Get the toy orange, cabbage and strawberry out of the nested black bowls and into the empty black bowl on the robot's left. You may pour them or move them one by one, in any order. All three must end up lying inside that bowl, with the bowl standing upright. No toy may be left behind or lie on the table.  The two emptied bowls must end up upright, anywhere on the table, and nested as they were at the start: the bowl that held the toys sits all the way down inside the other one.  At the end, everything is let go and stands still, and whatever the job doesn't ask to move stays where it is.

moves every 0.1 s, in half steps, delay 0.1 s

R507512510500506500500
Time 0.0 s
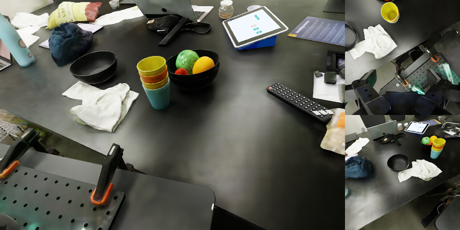C544 R448497336499600500551501414085

R515524521500512500500
R535558547500526500500
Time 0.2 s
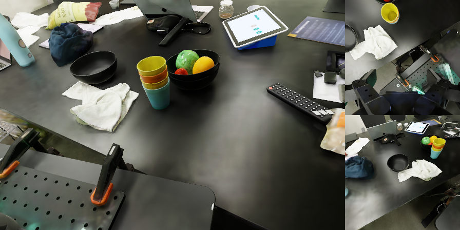C544 R449498337499600501549501413085

R548584567499536502500
R561608583499546502500
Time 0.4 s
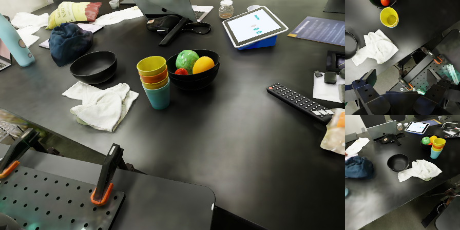C544 R454505344500600501538501408085

R563614587499550502500
R565618591497552500500
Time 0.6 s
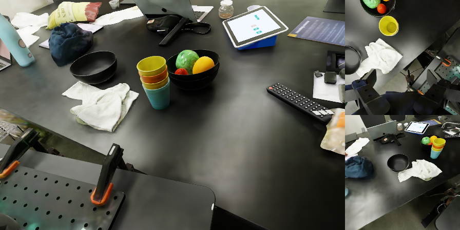C544 R460515352500600501524501403085

R565618591497552500500
R565618591497552500500
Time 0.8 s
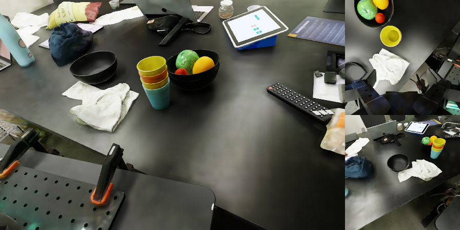C544 R466525361500600500507500400085

R565616591499552502500
R567616592499552502500
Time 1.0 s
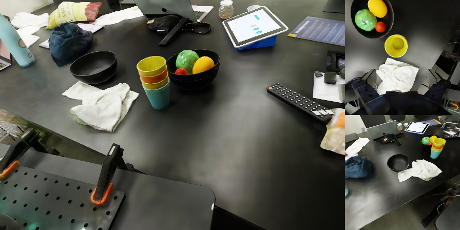C544 R472536369500600500490500401085

R567616592499550502500
R563618590500550500500
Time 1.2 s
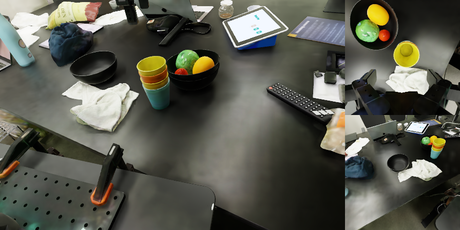C544 R479546378500600500474500403085

R562620589500548500500
R556618580500534500500
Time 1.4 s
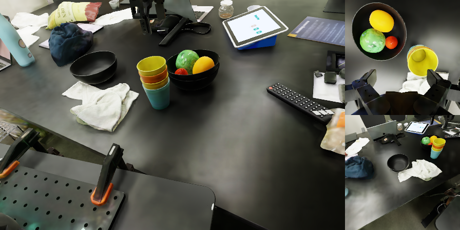C544 R485556386500600501459501409085

R551616573497520500500
R534588549497506500500
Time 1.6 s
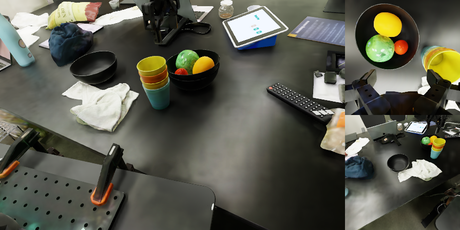C544 R490567393500600501452501412085

R521564532
R506530512
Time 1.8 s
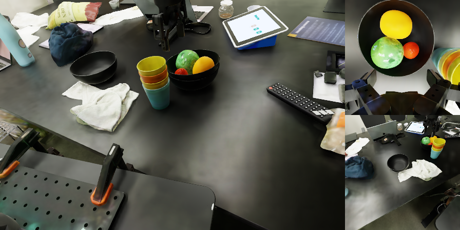C544 R492572396500600500451500413085

R499516504
R496506499
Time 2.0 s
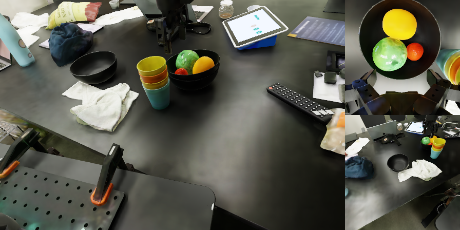C544 R493574397500600500451500413085

R497504498
R497504498
R497504498
R497504498
R497504498
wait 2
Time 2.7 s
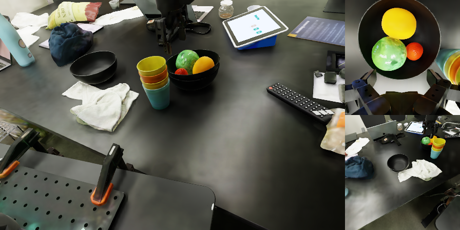C544 R493575397500600500451500413085

hold
R504502501500466500500
R509502504500432500500
R513502507500400500500
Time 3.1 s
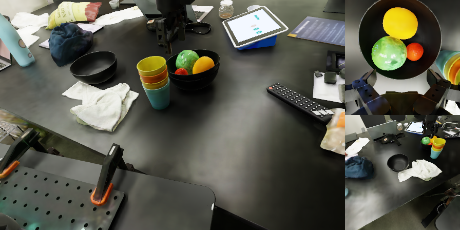C544 R493575397500600500469500405085

R514502508500394500500
R517502507500388500500
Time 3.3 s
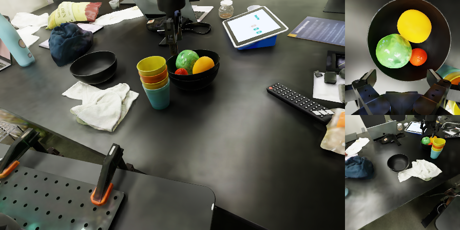C544 R494575398500600500502500400085

R520502507500388500500
R520500507500388500500
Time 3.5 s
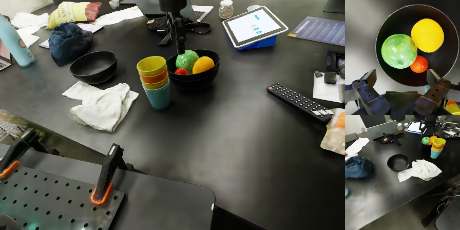C544 R495575399500600500529500404085

R520500507500388500500
R520502507500388500500
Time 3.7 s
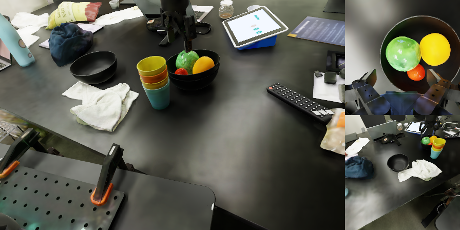C544 R496576399500600500568500426085

R520502507500388500500
R520504507500388500500
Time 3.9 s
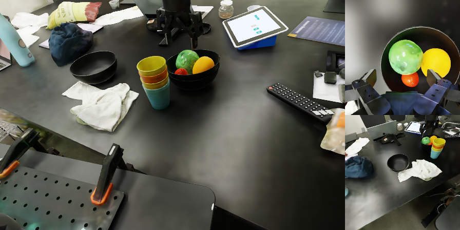C544 R498576400500600500589500455085

R518506506500390500500
R516512504500392500500
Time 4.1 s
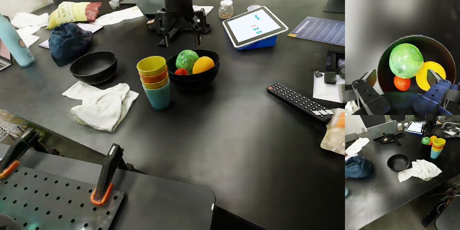C544 R499577401500600500599500489085

R516516504500394500500
R514542505500432500500
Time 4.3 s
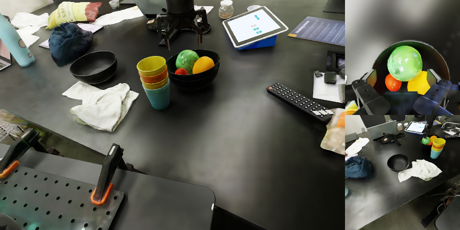C544 R500578401500600500597500524085

R510564503500472500500
R507570500
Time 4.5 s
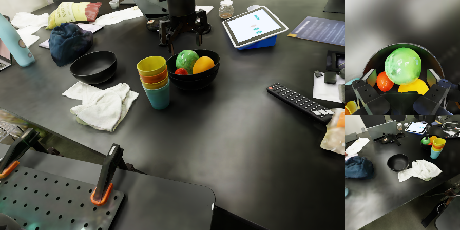C544 R500584401500600500593500536085

R506558499
R506544499
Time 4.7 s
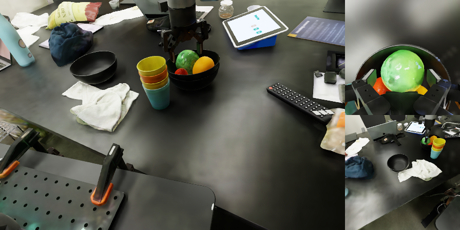C544 R500589401500600500593500536085

R504536498
R504520498
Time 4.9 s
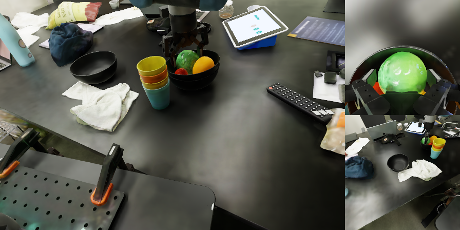C544 R500593401500600500593500536085

R504508498
R504500498
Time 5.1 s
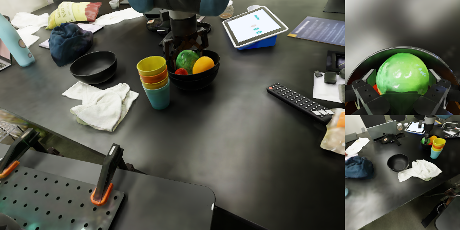C544 R500594401500600500593500536085

R504500498
hold
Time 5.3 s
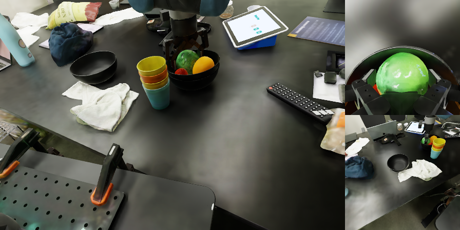C544 R501594401500600500594500535085

hold
R502500501500498500460
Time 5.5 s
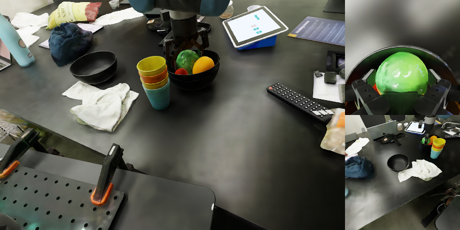C544 R501594401500600500594500535085

R502500501500496500460
R500500500500494500460
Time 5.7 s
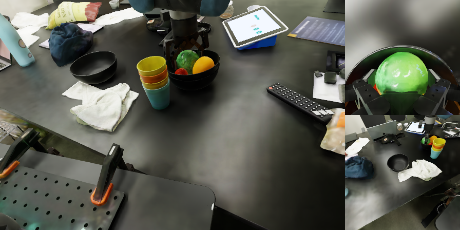C544 R501594401500600500593500536076

R500500500500494500460
R500482500500496500460
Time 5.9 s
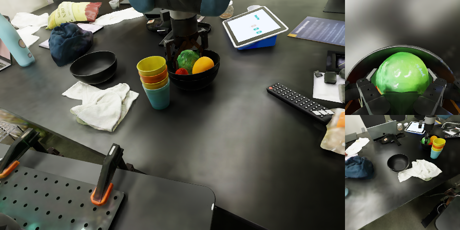C544 R501594401500600500593500538076

R500462500500498500460
R497412500
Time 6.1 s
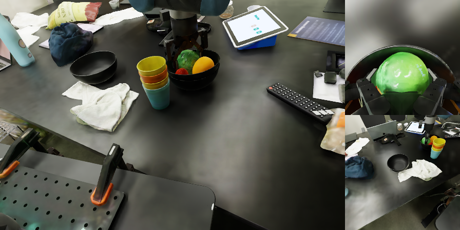C544 R501592401500600499592500538076

R495374504
R457360516
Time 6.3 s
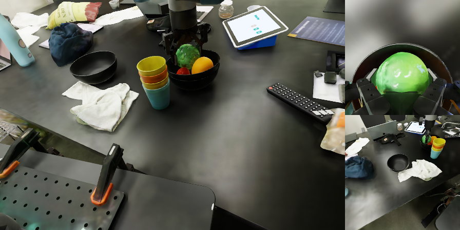C544 R500582401500600499592501538076

R421370527
R373416539
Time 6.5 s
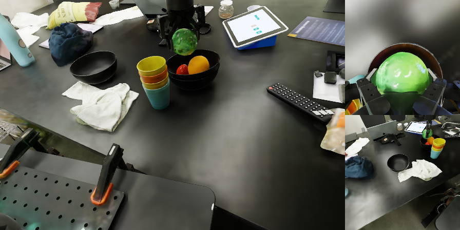C544 R494571403500600499592501538076

R354454545503502500490
R337486548
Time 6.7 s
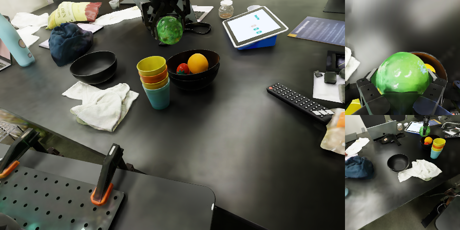C544 R481566406500600499593501538076

R339488549
R337490548501500498490
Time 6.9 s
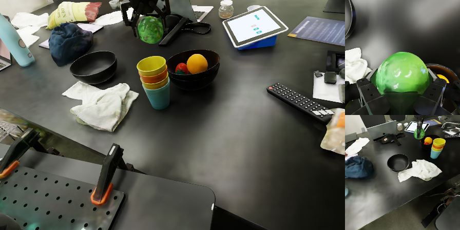C544 R471566409500600499593501537076

R337490548
R337494548500502500490
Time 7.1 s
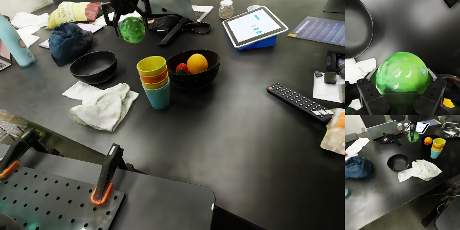C544 R452566415500600500593500536076

R337498548
R347516545
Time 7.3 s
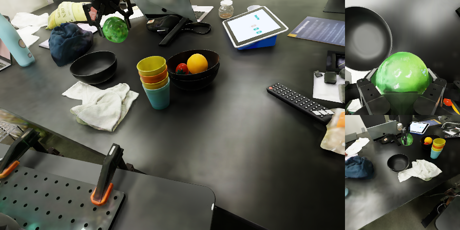C544 R442566418500600499593500536076

R356532542
R403540529
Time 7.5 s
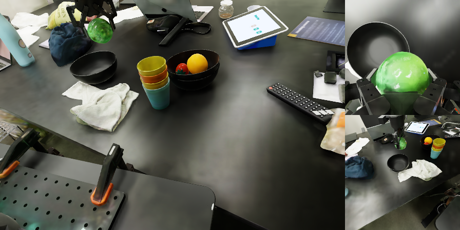C544 R428567421500600499594500535076

R440538518
R478522506
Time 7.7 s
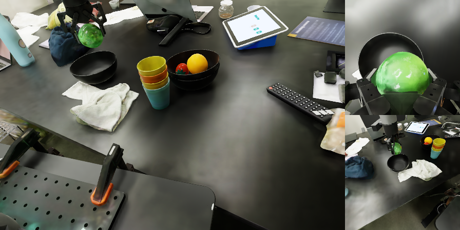C544 R419572424500600499594500535076

R486510505
R495498504
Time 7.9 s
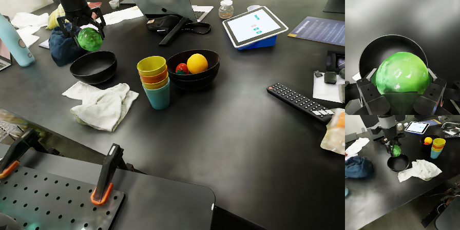C544 R418573424500600499594500535076

R495498504
R495496504
R495496504
R496498502
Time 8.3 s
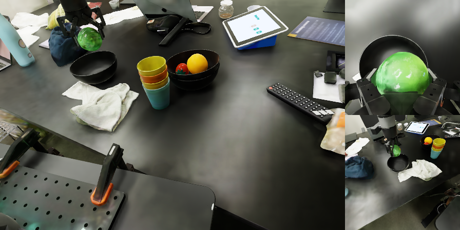C544 R418573424500600499593500536076

hold
hold
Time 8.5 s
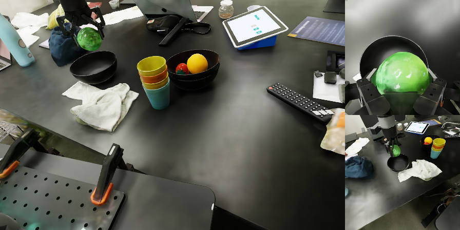C544 R417573425500600500593500536076

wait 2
R497516500
R493532500
R491568499
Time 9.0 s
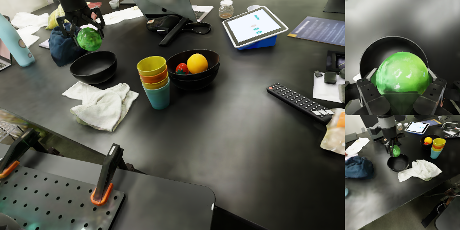C544 R417575425500600500593500536076

R492590497
R497594498
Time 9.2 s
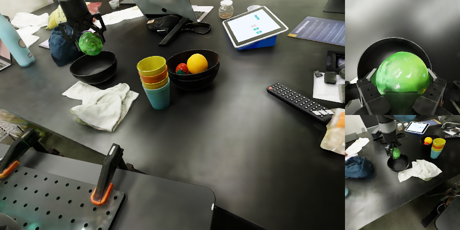C544 R416583425500600500593500536076

R498578496
R499556494
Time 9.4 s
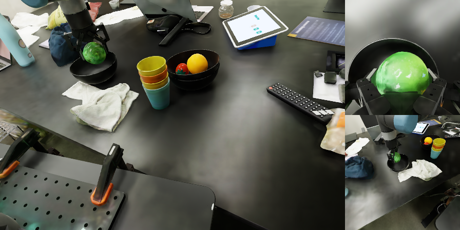C544 R416589425500600500593500536076

R499542494
R500522497
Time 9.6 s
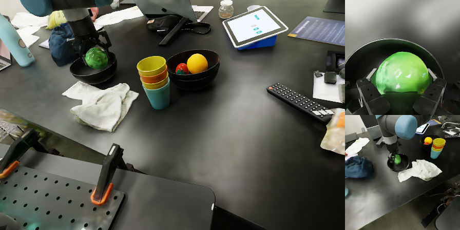C544 R416593425500600500593500536076

R500512497
R500504497
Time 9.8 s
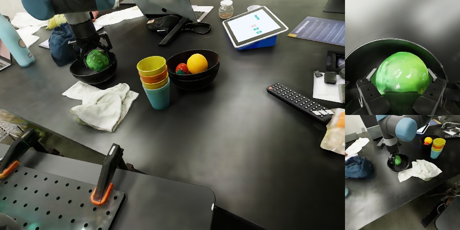C544 R416595425500600500593500536076

R500504497
R500504497
hold
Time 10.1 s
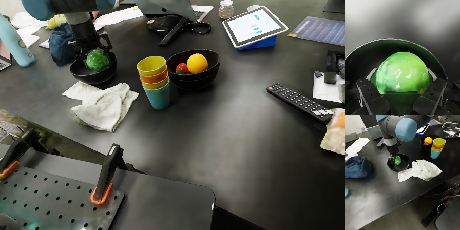C544 R416595425500600500593500536076

hold
R500502497500504500514
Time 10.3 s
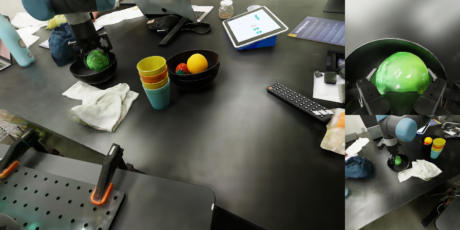C544 R416595425500600500593500536076

R500500497500506500509
R500500500500504500509
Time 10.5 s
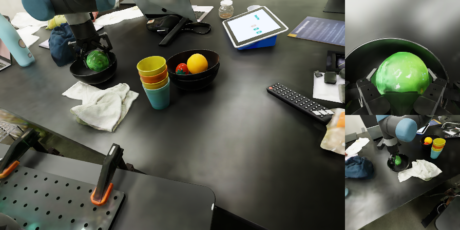C544 R416595424500600500594500534080

R500498500500502500505
hold
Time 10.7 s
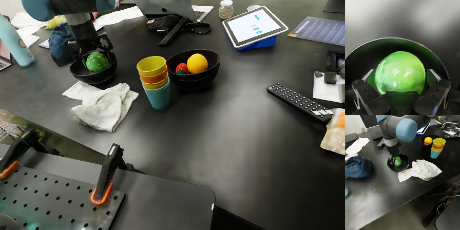C544 R416596425500600500594500534085

hold
hold
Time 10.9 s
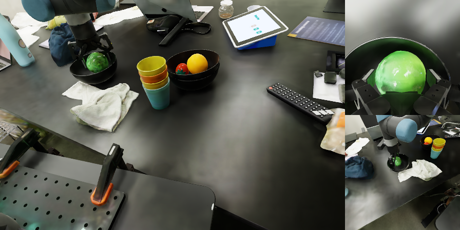C544 R416596424500600499594500533085

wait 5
R500482503
R500464503
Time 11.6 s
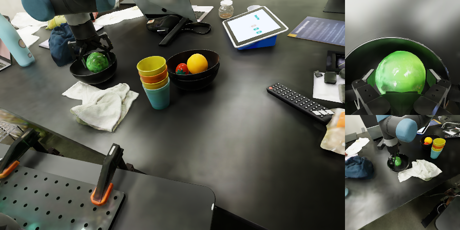C544 R416595424500600499594500533085

R504418501
R506386499
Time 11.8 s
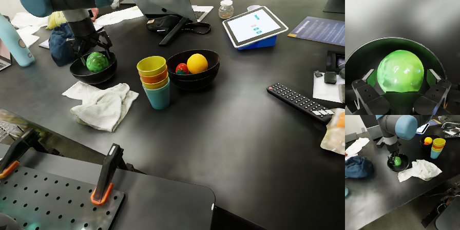C544 R416590424500600499594501533085

R544372490501514498500
R580382481501526498500
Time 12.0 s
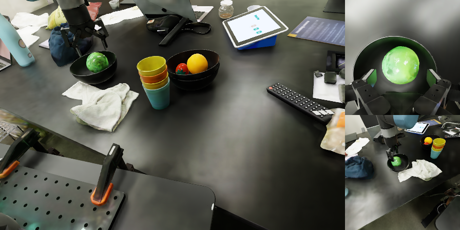C544 R417578424500600499595500532085

R627426468501546498500
R644464461500556500500
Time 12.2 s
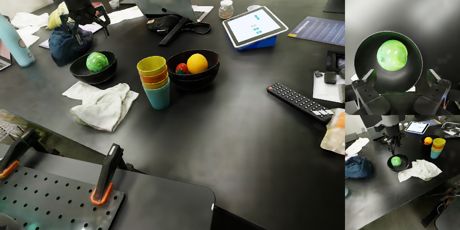C544 R427568421500600500598500520085

R658498456500564500500
R658500456500564500500
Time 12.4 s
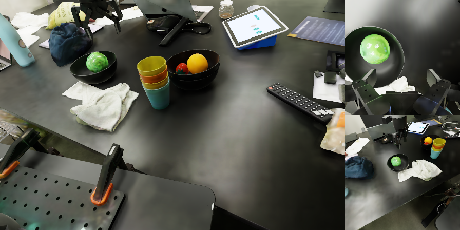C544 R442568418500600500600500500085

R656502455500564500500
R658502456500564500500
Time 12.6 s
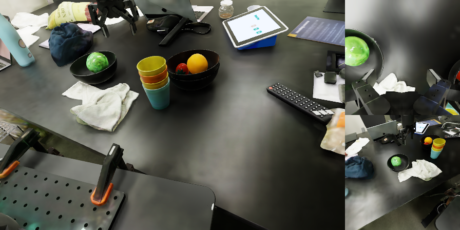C544 R452568415500600500599500485085

R658504456500564500500
R658504456500564500500
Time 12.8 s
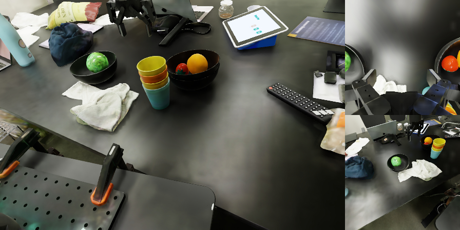C544 R466568411500600500594500465085

R657508453500566500500
R657512453500564500500
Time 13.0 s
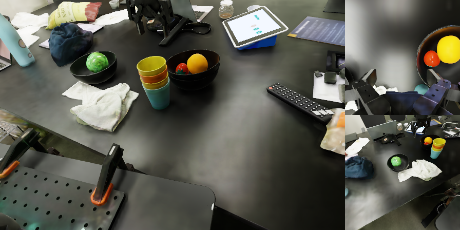C544 R484568406500600500582500443085

R644532458500552500500
R630550463499538502500
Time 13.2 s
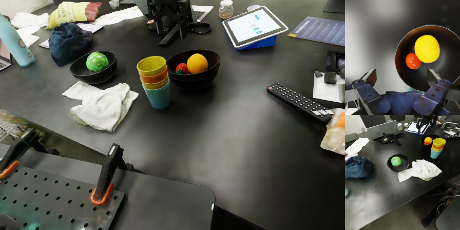C544 R497569402500600500570500429085

R588556474499518502500
R554550483499508502500
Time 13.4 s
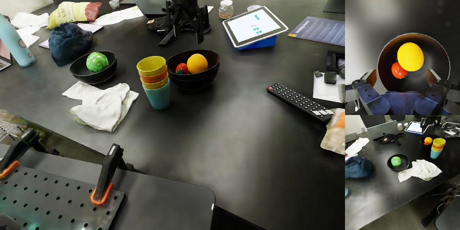C544 R507574399500600500564500423085

R520530492
R511518495
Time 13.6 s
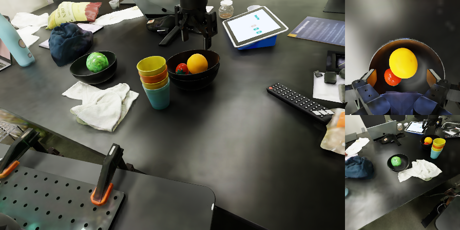C544 R509576399500600500564500423085

R504508498
R502508497
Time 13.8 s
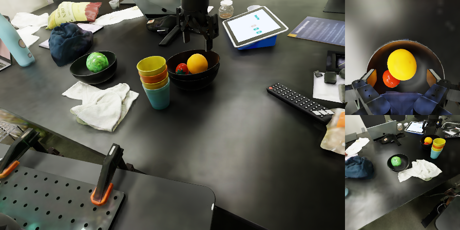C544 R509577399500600500564500423085

R502506497
R502504497
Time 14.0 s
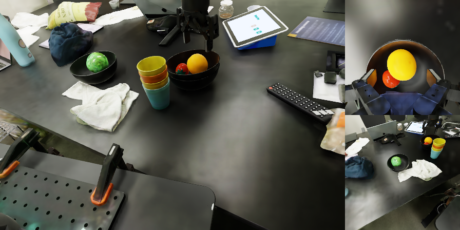C544 R509577399500600500564500423085

R501504498
hold
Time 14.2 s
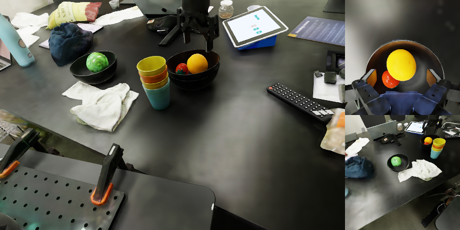C544 R510578398500600500564500423085

hold
hold
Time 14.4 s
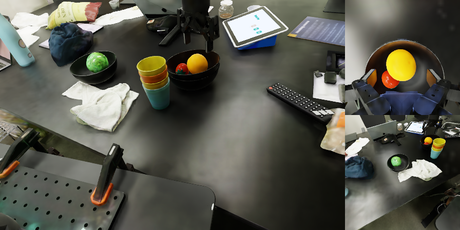C544 R509578398500600500564500423085

hold
R498512499
R494524498
R492552497
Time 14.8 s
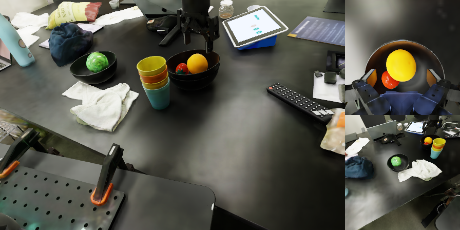C544 R509580398500600500564500423085

R491570496
R492568497
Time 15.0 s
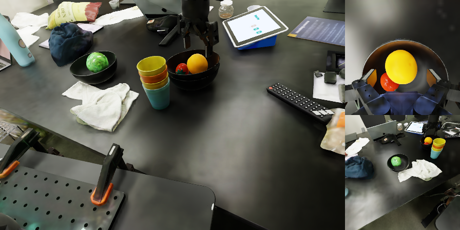C544 R509585398500600500564500423085

R494552498
R496538499
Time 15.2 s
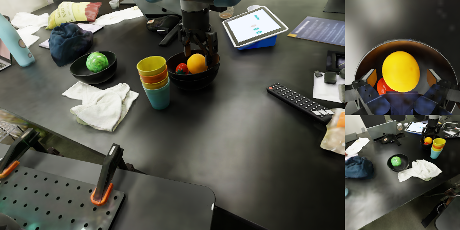C544 R509589398500600500564500423085

R496534499
R496520499
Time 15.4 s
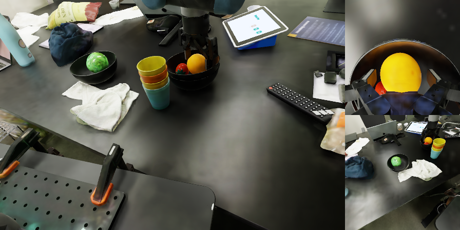C544 R509593398500600500564500423085

R494508498
R496502499
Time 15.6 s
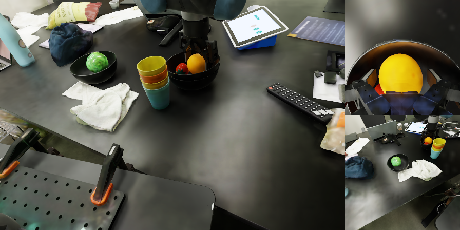C544 R509594398500600500564500423085

R496500499
R496500502
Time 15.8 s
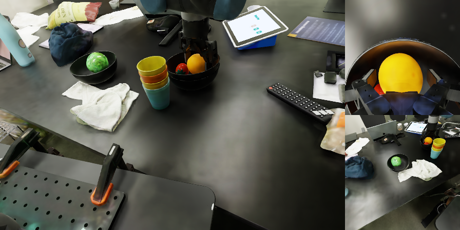C544 R509595398500600500564500423085

R496498502
R497498500
hold
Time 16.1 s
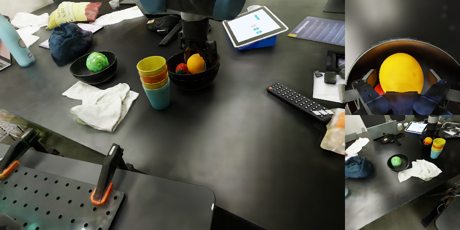C544 R508595398499600500564500423085

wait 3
R500498500501498498460
R500498500500496500460
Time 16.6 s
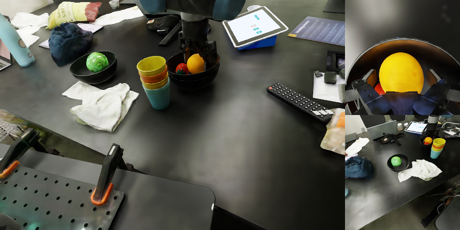C544 R508595398500600500564500423083

R500498500500494500460
R502498501500494500460
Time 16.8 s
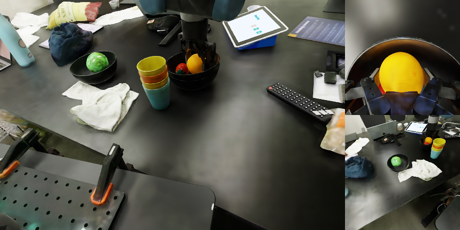C544 R508594398499600500565500424064

R502484501501496498460
R500468500500498500460
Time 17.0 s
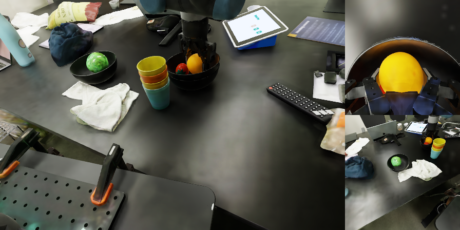C544 R508594398500600500566500425064

R500424500500500500460
R500392500
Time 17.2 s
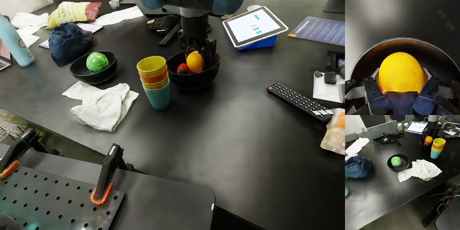C544 R508589398499600499566500425064

R500358503501496498490
R499350502501494498490
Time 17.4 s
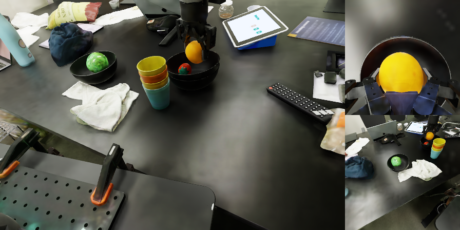C544 R508580398499600500566500425064

R467356505501488498490
R435370508501484498490
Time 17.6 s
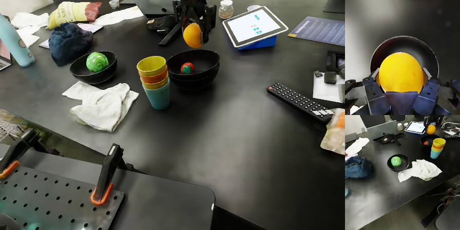C544 R507563398500600500569500427064

R389418514500480500490
R366456515500478500490
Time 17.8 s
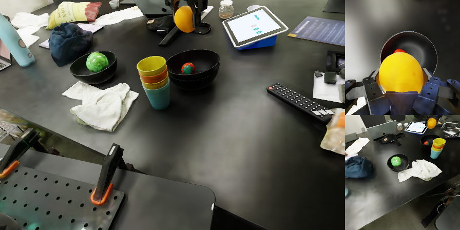C544 R498553399500600500573500432064

R348490516500478500490
R346496515500480500490
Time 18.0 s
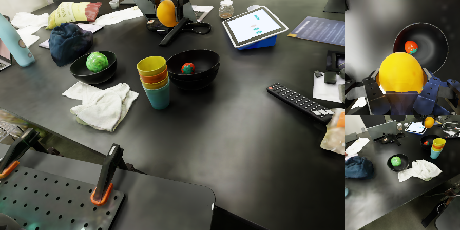C544 R484552400500600500578500437064

R346500515500480500490
R347500513500480500490
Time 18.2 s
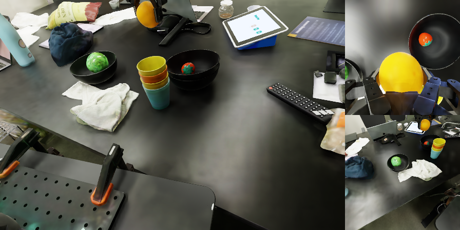C544 R470552402499600500581500442064

R346500515501480498490
R348500516501480498490
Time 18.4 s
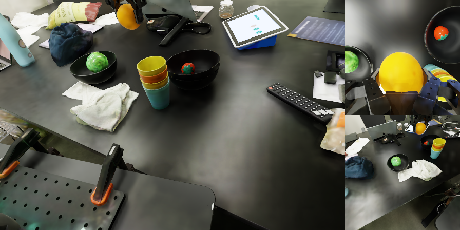C544 R455552403500600500585500447064

R348502516500480500490
R349504515500480500490
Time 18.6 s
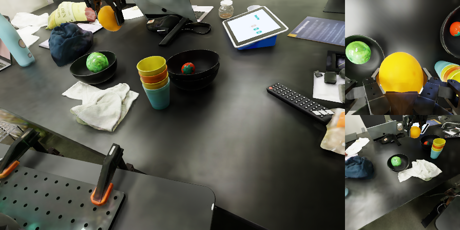C544 R441552405500600500588500453064

R356532512500480500490
R366560512500480500490
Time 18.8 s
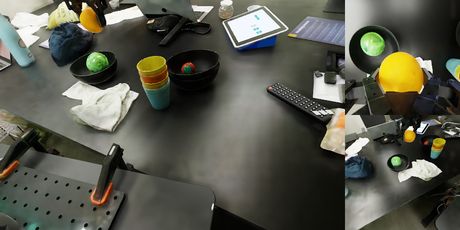C544 R431552406500600500590500457064

R403598509500486500490
R432614505500492500490
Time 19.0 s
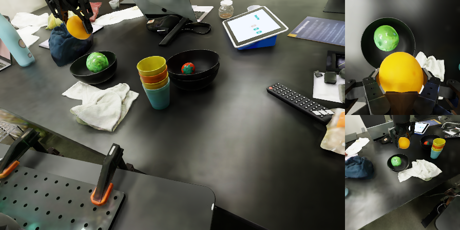C544 R417560407500600500593500464064

R467598501
R478570499
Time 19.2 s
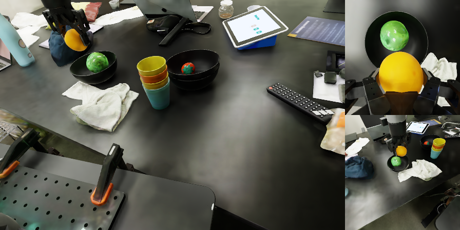C544 R414568408500600501594500465064

R494536498
R497520498
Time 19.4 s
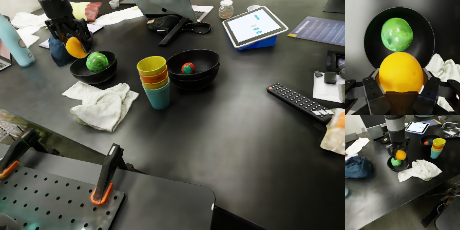C544 R412573408500600501594500465064

R501508496
R501508496
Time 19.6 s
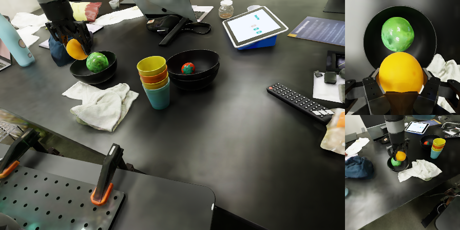C544 R412573408500600501594500465064

R500508497
R501506498
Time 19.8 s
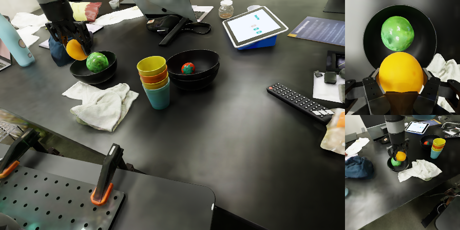C544 R412574407500600501594500465064

R501506498
hold
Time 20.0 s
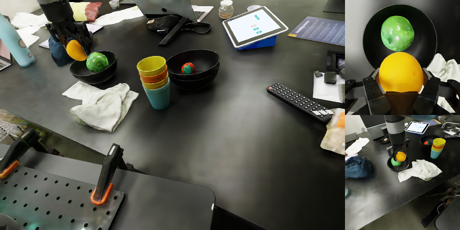C544 R412574407500600500594500465064

hold
hold
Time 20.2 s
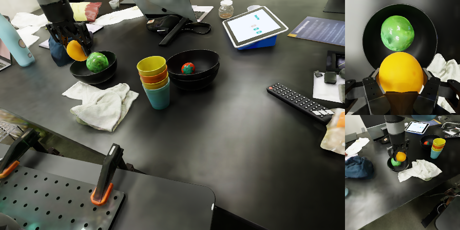C544 R412574407500600500594500465064

hold
R500514500
R503524500
R503552500
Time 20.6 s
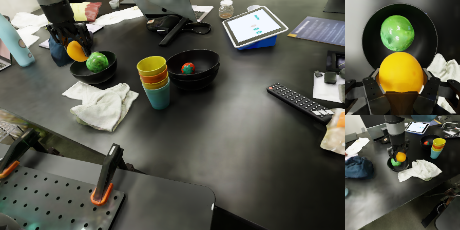C544 R412576407500600500594500465064

R501570498
R501570498
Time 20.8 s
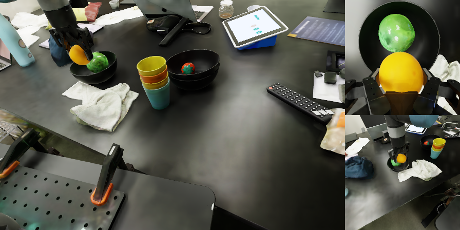C544 R412582407500600500594500465064

R501552498
R500534500
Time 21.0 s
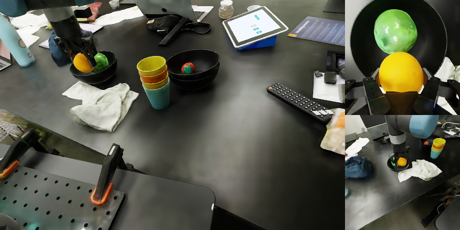C544 R413587407500600500594500465064

R500528500
R500516500
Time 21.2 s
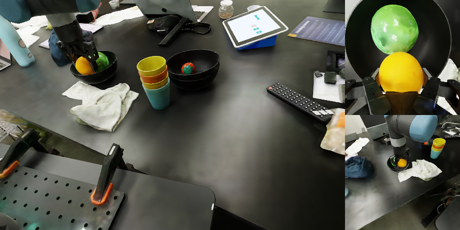C544 R413590407500600500594500465064

R500508500
hold
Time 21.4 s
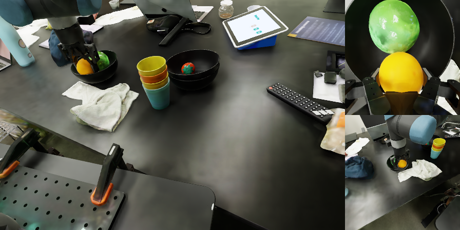C544 R413591407500600500594500465064

hold
hold
R500500500500498500521
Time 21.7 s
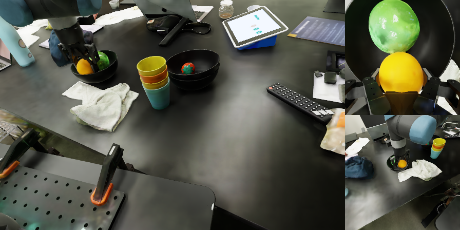C544 R413591407500600500594500465064

R500500500500494500521
R500500500500496500521
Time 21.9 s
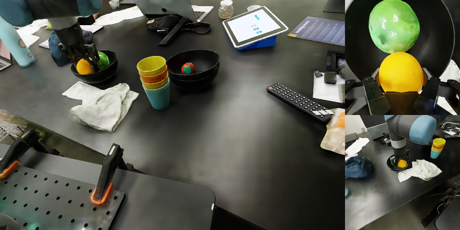C544 R413591407500600500594500466067

R500500500500498500515
hold
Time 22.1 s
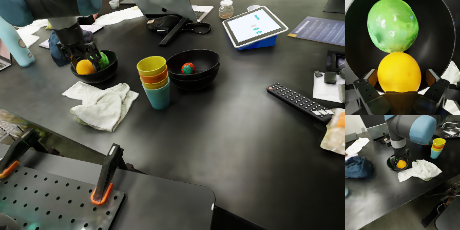C544 R413591407500600500594500467085

hold
hold
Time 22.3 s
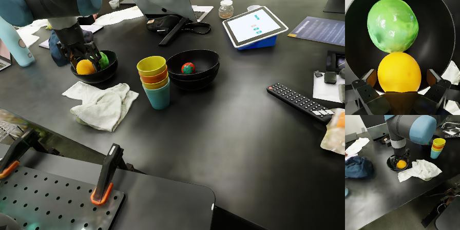C544 R413591407500600500594500467085

R500482500
R500466500
R500420500
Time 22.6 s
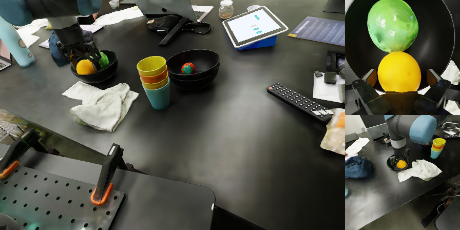C544 R413589407500600500594500467085

R502386501
R533362502500492500500
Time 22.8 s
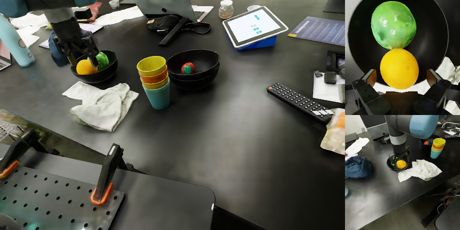C544 R412583407500600499594500467085

R563364501501484498500
R611404496503470500500
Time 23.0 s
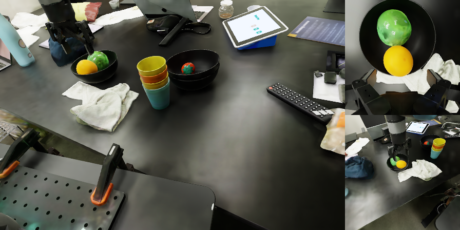C544 R415572406500600499595500470085

R636442492503464500500
R657480487502458501500
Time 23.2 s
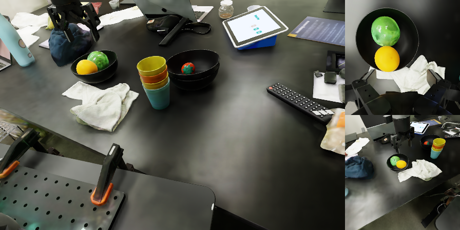C544 R429563405500600499598500482085

R657488487500460500500
R659494488503458500500
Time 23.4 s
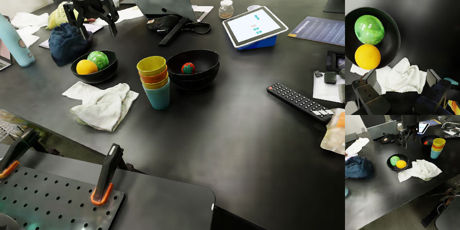C544 R443563404500600499600500495085

R659494488503460500500
R657496487503458500500
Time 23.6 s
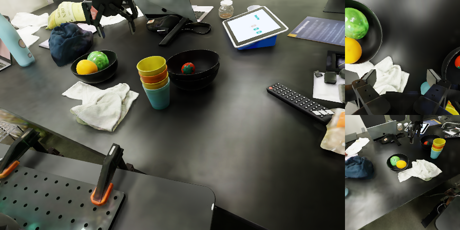C544 R454563403500600499600500505085

R657496487500460500500
R655510486500460500500
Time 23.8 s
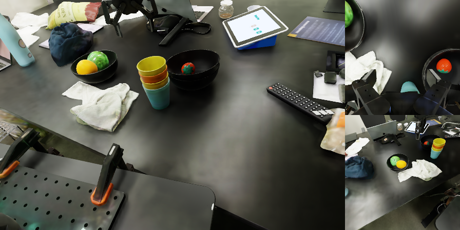C544 R468563402500600500598500518085

R655524486500460500500
R630556490500468500500
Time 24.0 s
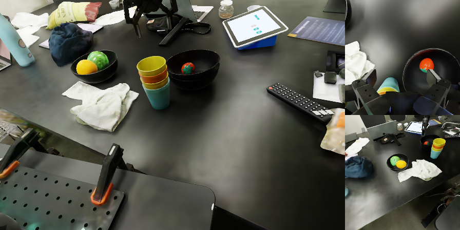C544 R486565400500600500594500534085

R606576493500476500500
R564572497500490500500
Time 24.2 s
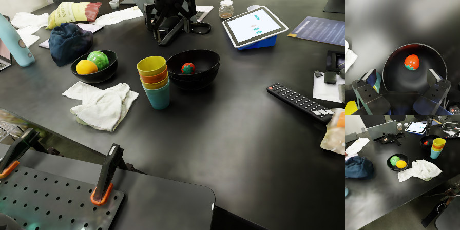C544 R496571399500600499591501542085

R538552498
R513524502
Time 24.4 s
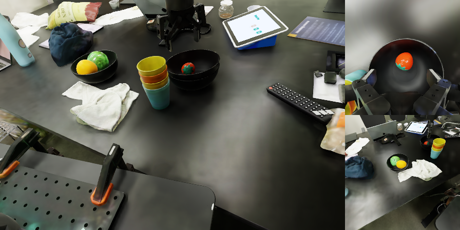C544 R500577399500600499590501543085

R509508501
R504498501
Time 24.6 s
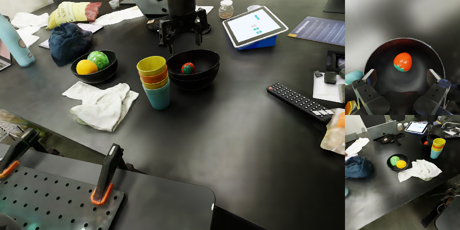C544 R500578398500600499590501543085

R503496502
R503496502
R503496502
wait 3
R502514501500494500475
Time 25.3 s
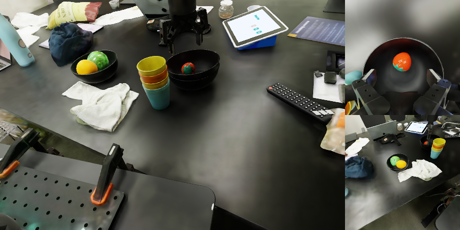C544 R500578399500600499590500543085

R503528500500490500475
R503558500500486500477
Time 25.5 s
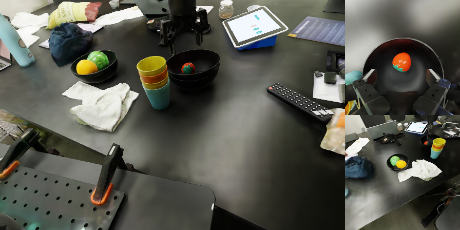C544 R501580399500600500589500546069

R502578497500486500491
R500578497500490500500
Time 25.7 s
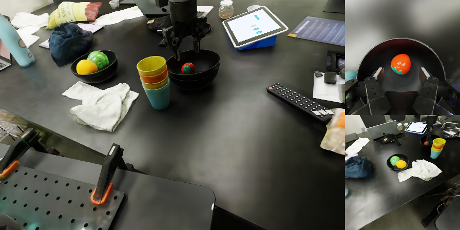C544 R501586399500600500587500550060

R500562497
R500544497
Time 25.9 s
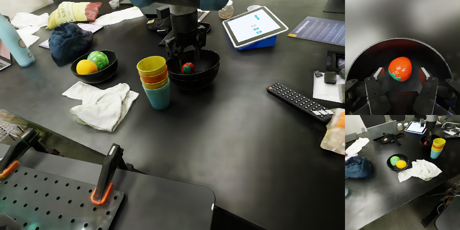C544 R501592399500600500586500551060

R498540496
R498524496
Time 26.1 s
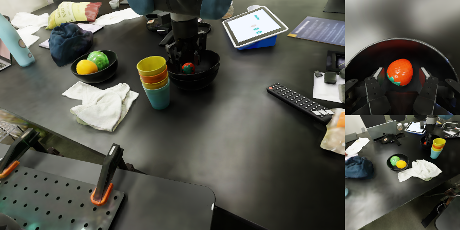C544 R501595399500600500586500551060

R497512498
R497504498
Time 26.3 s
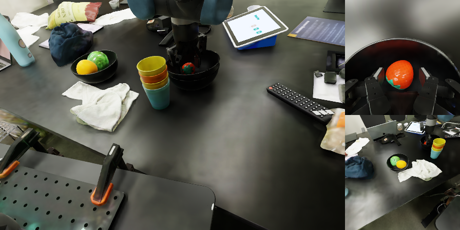C544 R501596399500600500586500551060

R497504498
R498504499
R498504499
hold
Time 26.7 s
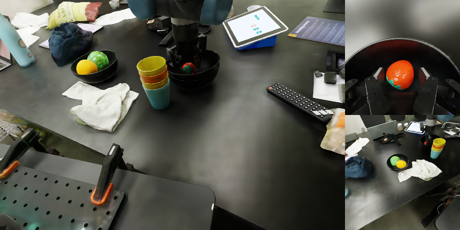C544 R501597399500600500586500551060

hold
hold
R498502499500498500460
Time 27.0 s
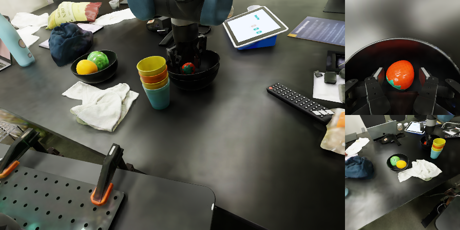C544 R501597399500600500586500551060

R498500499500496500460
R498500499500494500460
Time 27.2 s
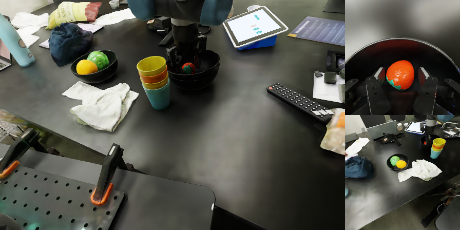C544 R501597399500600500585500552043

R500498500500494500460
R500484500500496500460
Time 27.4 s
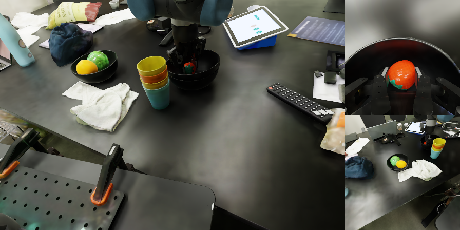C544 R501597399500600500584500554040

R500468500500498500460
R499426502500500500461
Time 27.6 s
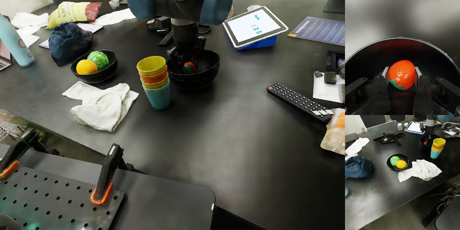C544 R501595398500600499584500554039

R498392503
R467370511501490498490
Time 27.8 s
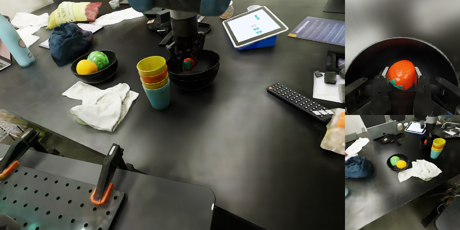C544 R501587398499600499584501554039

R440372518501478498490
R395410530503462500490
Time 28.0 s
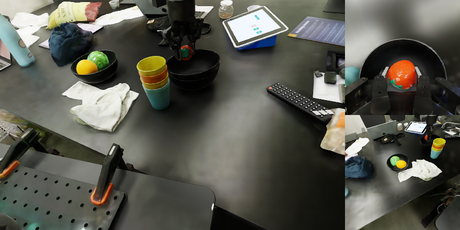C544 R496576399500600499581501559039

R374446535503452500490
R355478541503448500490
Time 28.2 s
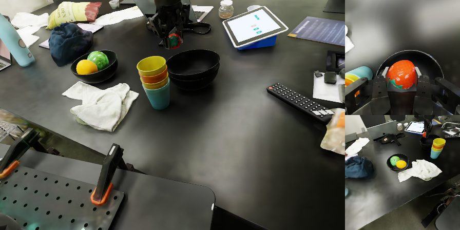C544 R488572401500600499575501566039

R355486541501448498490
R353490540501448498490
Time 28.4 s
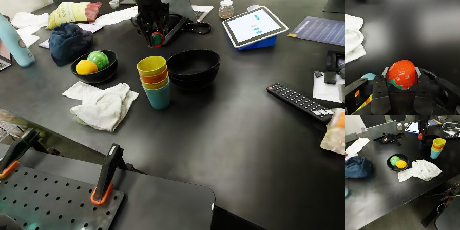C544 R472571406500600500560501580039

R354492538501446498490
R354494538501446498490
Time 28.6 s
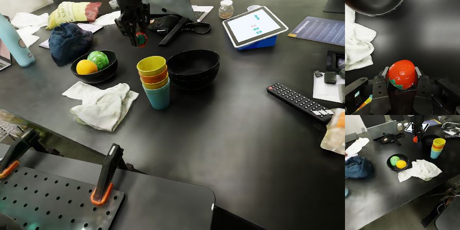C544 R461571408500600499549501587039

R354496538500448500490
R367514535500458500490
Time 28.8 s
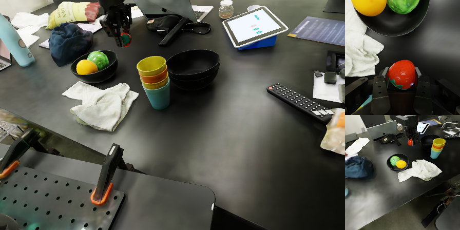C544 R445571412500600499530501595039

R381532532500468500490
R422540523503484500490
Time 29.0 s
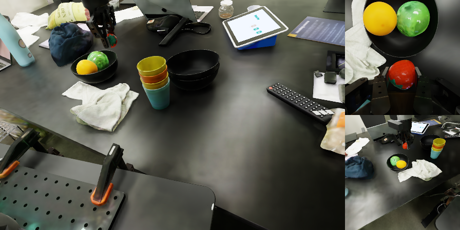C544 R434573415500600499519501598039

R454536516502492501490
R485518507
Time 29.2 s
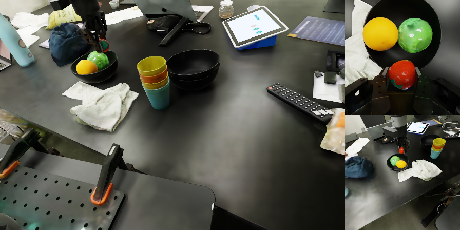C544 R429577417500600500517500599039

R490508503
R497498500
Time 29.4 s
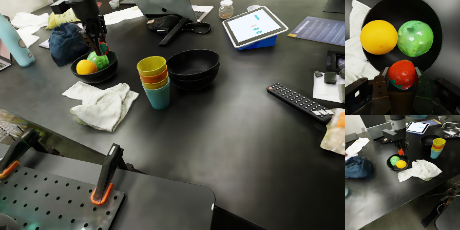C544 R428578417500600500516501599039

R499496502
R499496502
R499496502
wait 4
R497510500
R494524498
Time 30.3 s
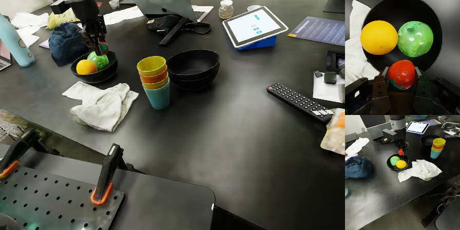C544 R428578417500600500516500599039

R494554495
R495576494
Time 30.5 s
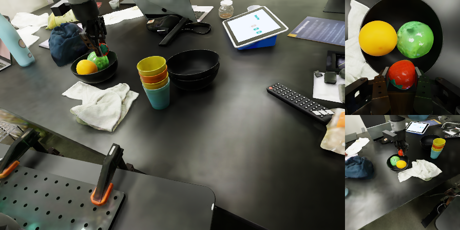C544 R427581417500600500516500599039

R496578495
R496562495
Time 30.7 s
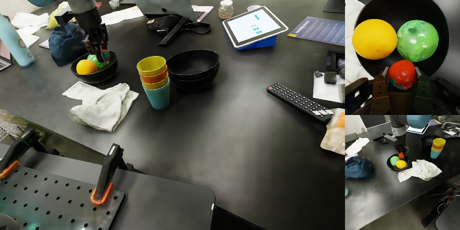C544 R427588417500600501516499599039

R497546493
R499538494
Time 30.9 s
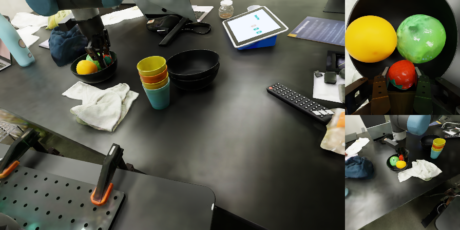C544 R427591417500600501516499599039

R499526494
R498516496
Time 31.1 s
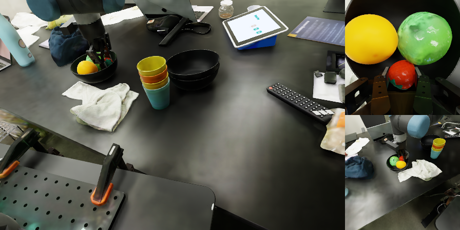C544 R427594417500600501516500599039

R498508496
R498508496
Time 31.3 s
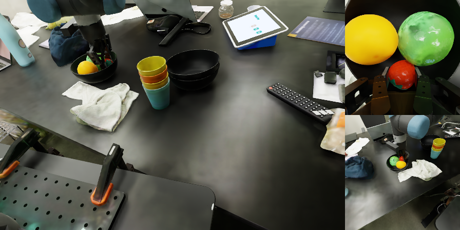C544 R427594417500600501516500599039

R501508496
R501508496
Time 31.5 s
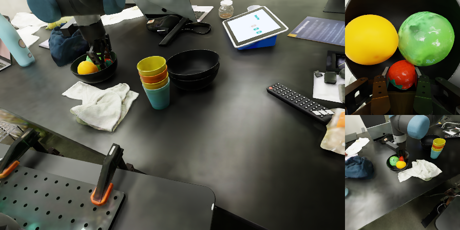C544 R427594417500600500516500599039

R500506497
hold
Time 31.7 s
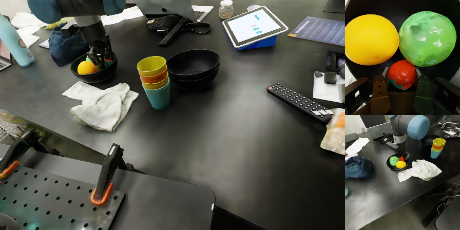C544 R427595416500600500516500599039

hold
hold
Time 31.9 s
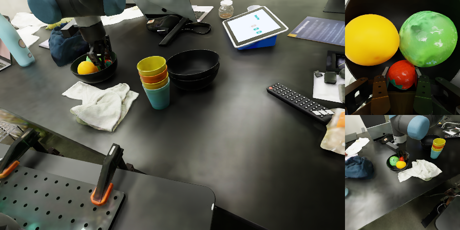C544 R427595416500600500516500599039

hold
R500500500500502500514
R500500500500504500514
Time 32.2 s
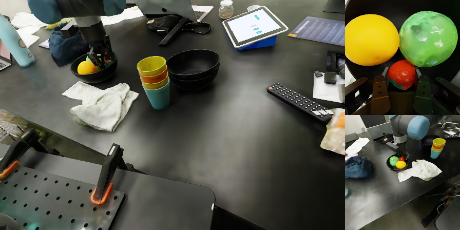C544 R427595416500600500516500599039

R500500500500504500514
R500500500500502500509
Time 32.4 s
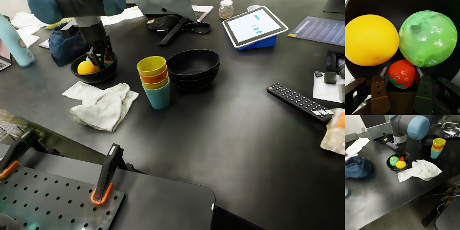C544 R427595416500600500517500598053

hold
hold
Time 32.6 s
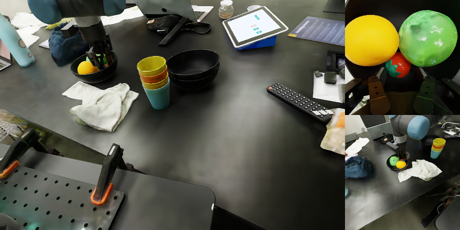C544 R427595416500600500517500598053

hold
R500482500500500500532
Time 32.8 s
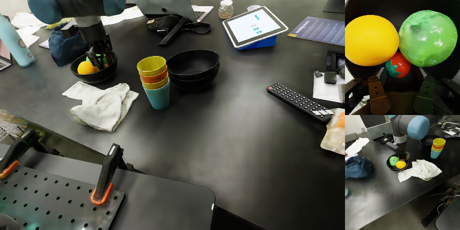C544 R427595416500600500518500598053

R500464500500500500532
R501416496501500498531
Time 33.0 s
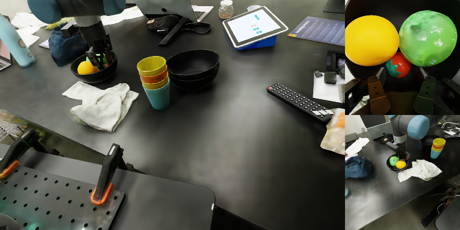C544 R427594416499600500518500598060

R502382494501500498519
R501356486501500498507
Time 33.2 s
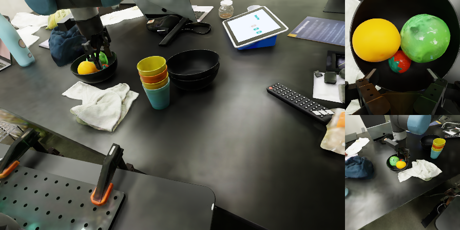C544 R427587415500600500518501598081

R501356478
R501388478
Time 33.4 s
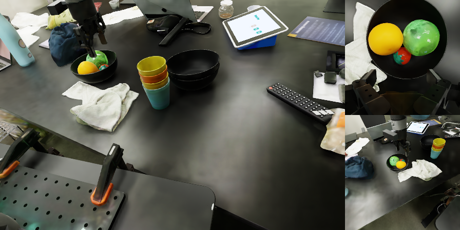C544 R427571413500600499517501598085

R503420482
R503464492
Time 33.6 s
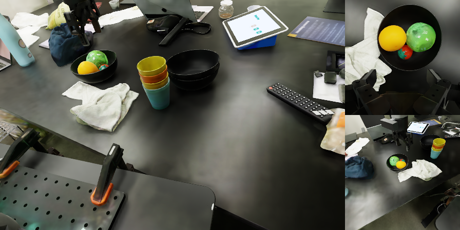C544 R426564412500600499517501598085

R502480497
R503492500
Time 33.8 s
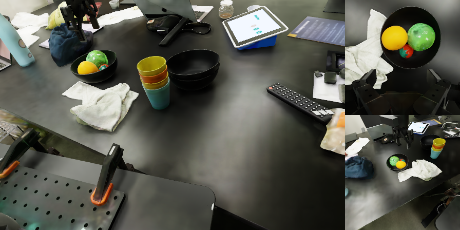C544 R426562411500600500517500598085

R503492500
R502492501
R502494501
R502494501
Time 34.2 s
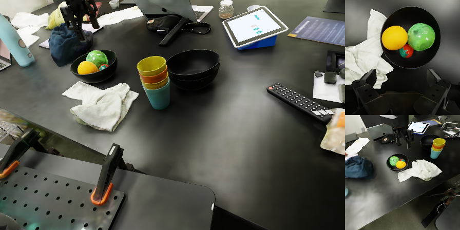C544 R427562411500600500517500598085

R502496501
R502496501
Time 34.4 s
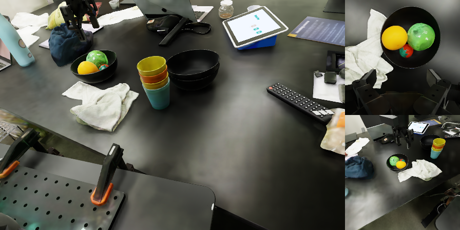C544 R427562411500600500517500598085

hold
hold
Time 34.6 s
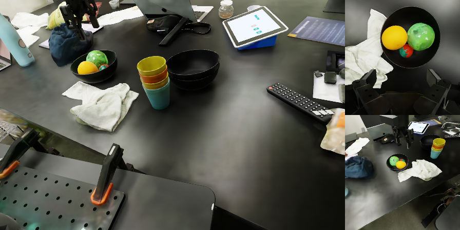C544 R427562411500600500518500598085

hold
hold
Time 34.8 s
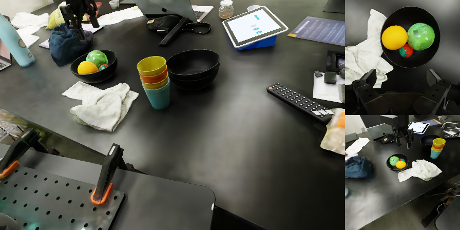C544 R427562411500600500518500598085

hold
hold
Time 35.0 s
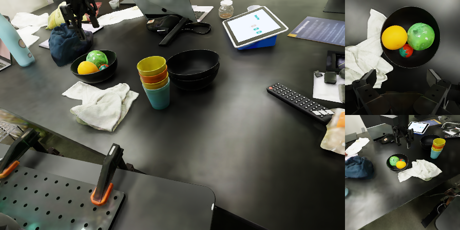C544 R427562411500600500518500598085

hold
hold
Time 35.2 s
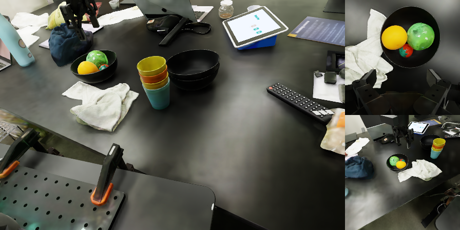C544 R427561411500600500518500598085

hold
hold
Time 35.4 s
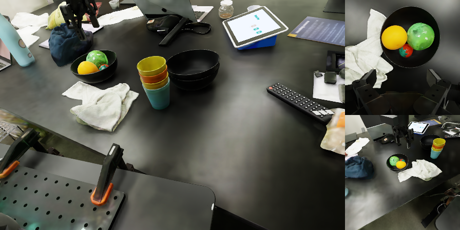C544 R427561411500600500518500598085

hold
hold
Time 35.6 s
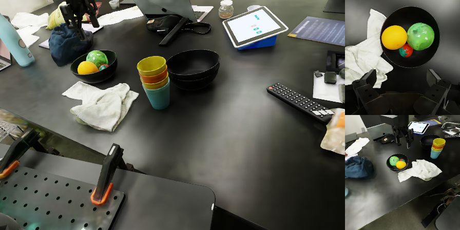C544 R427561411500600500518500598085

done
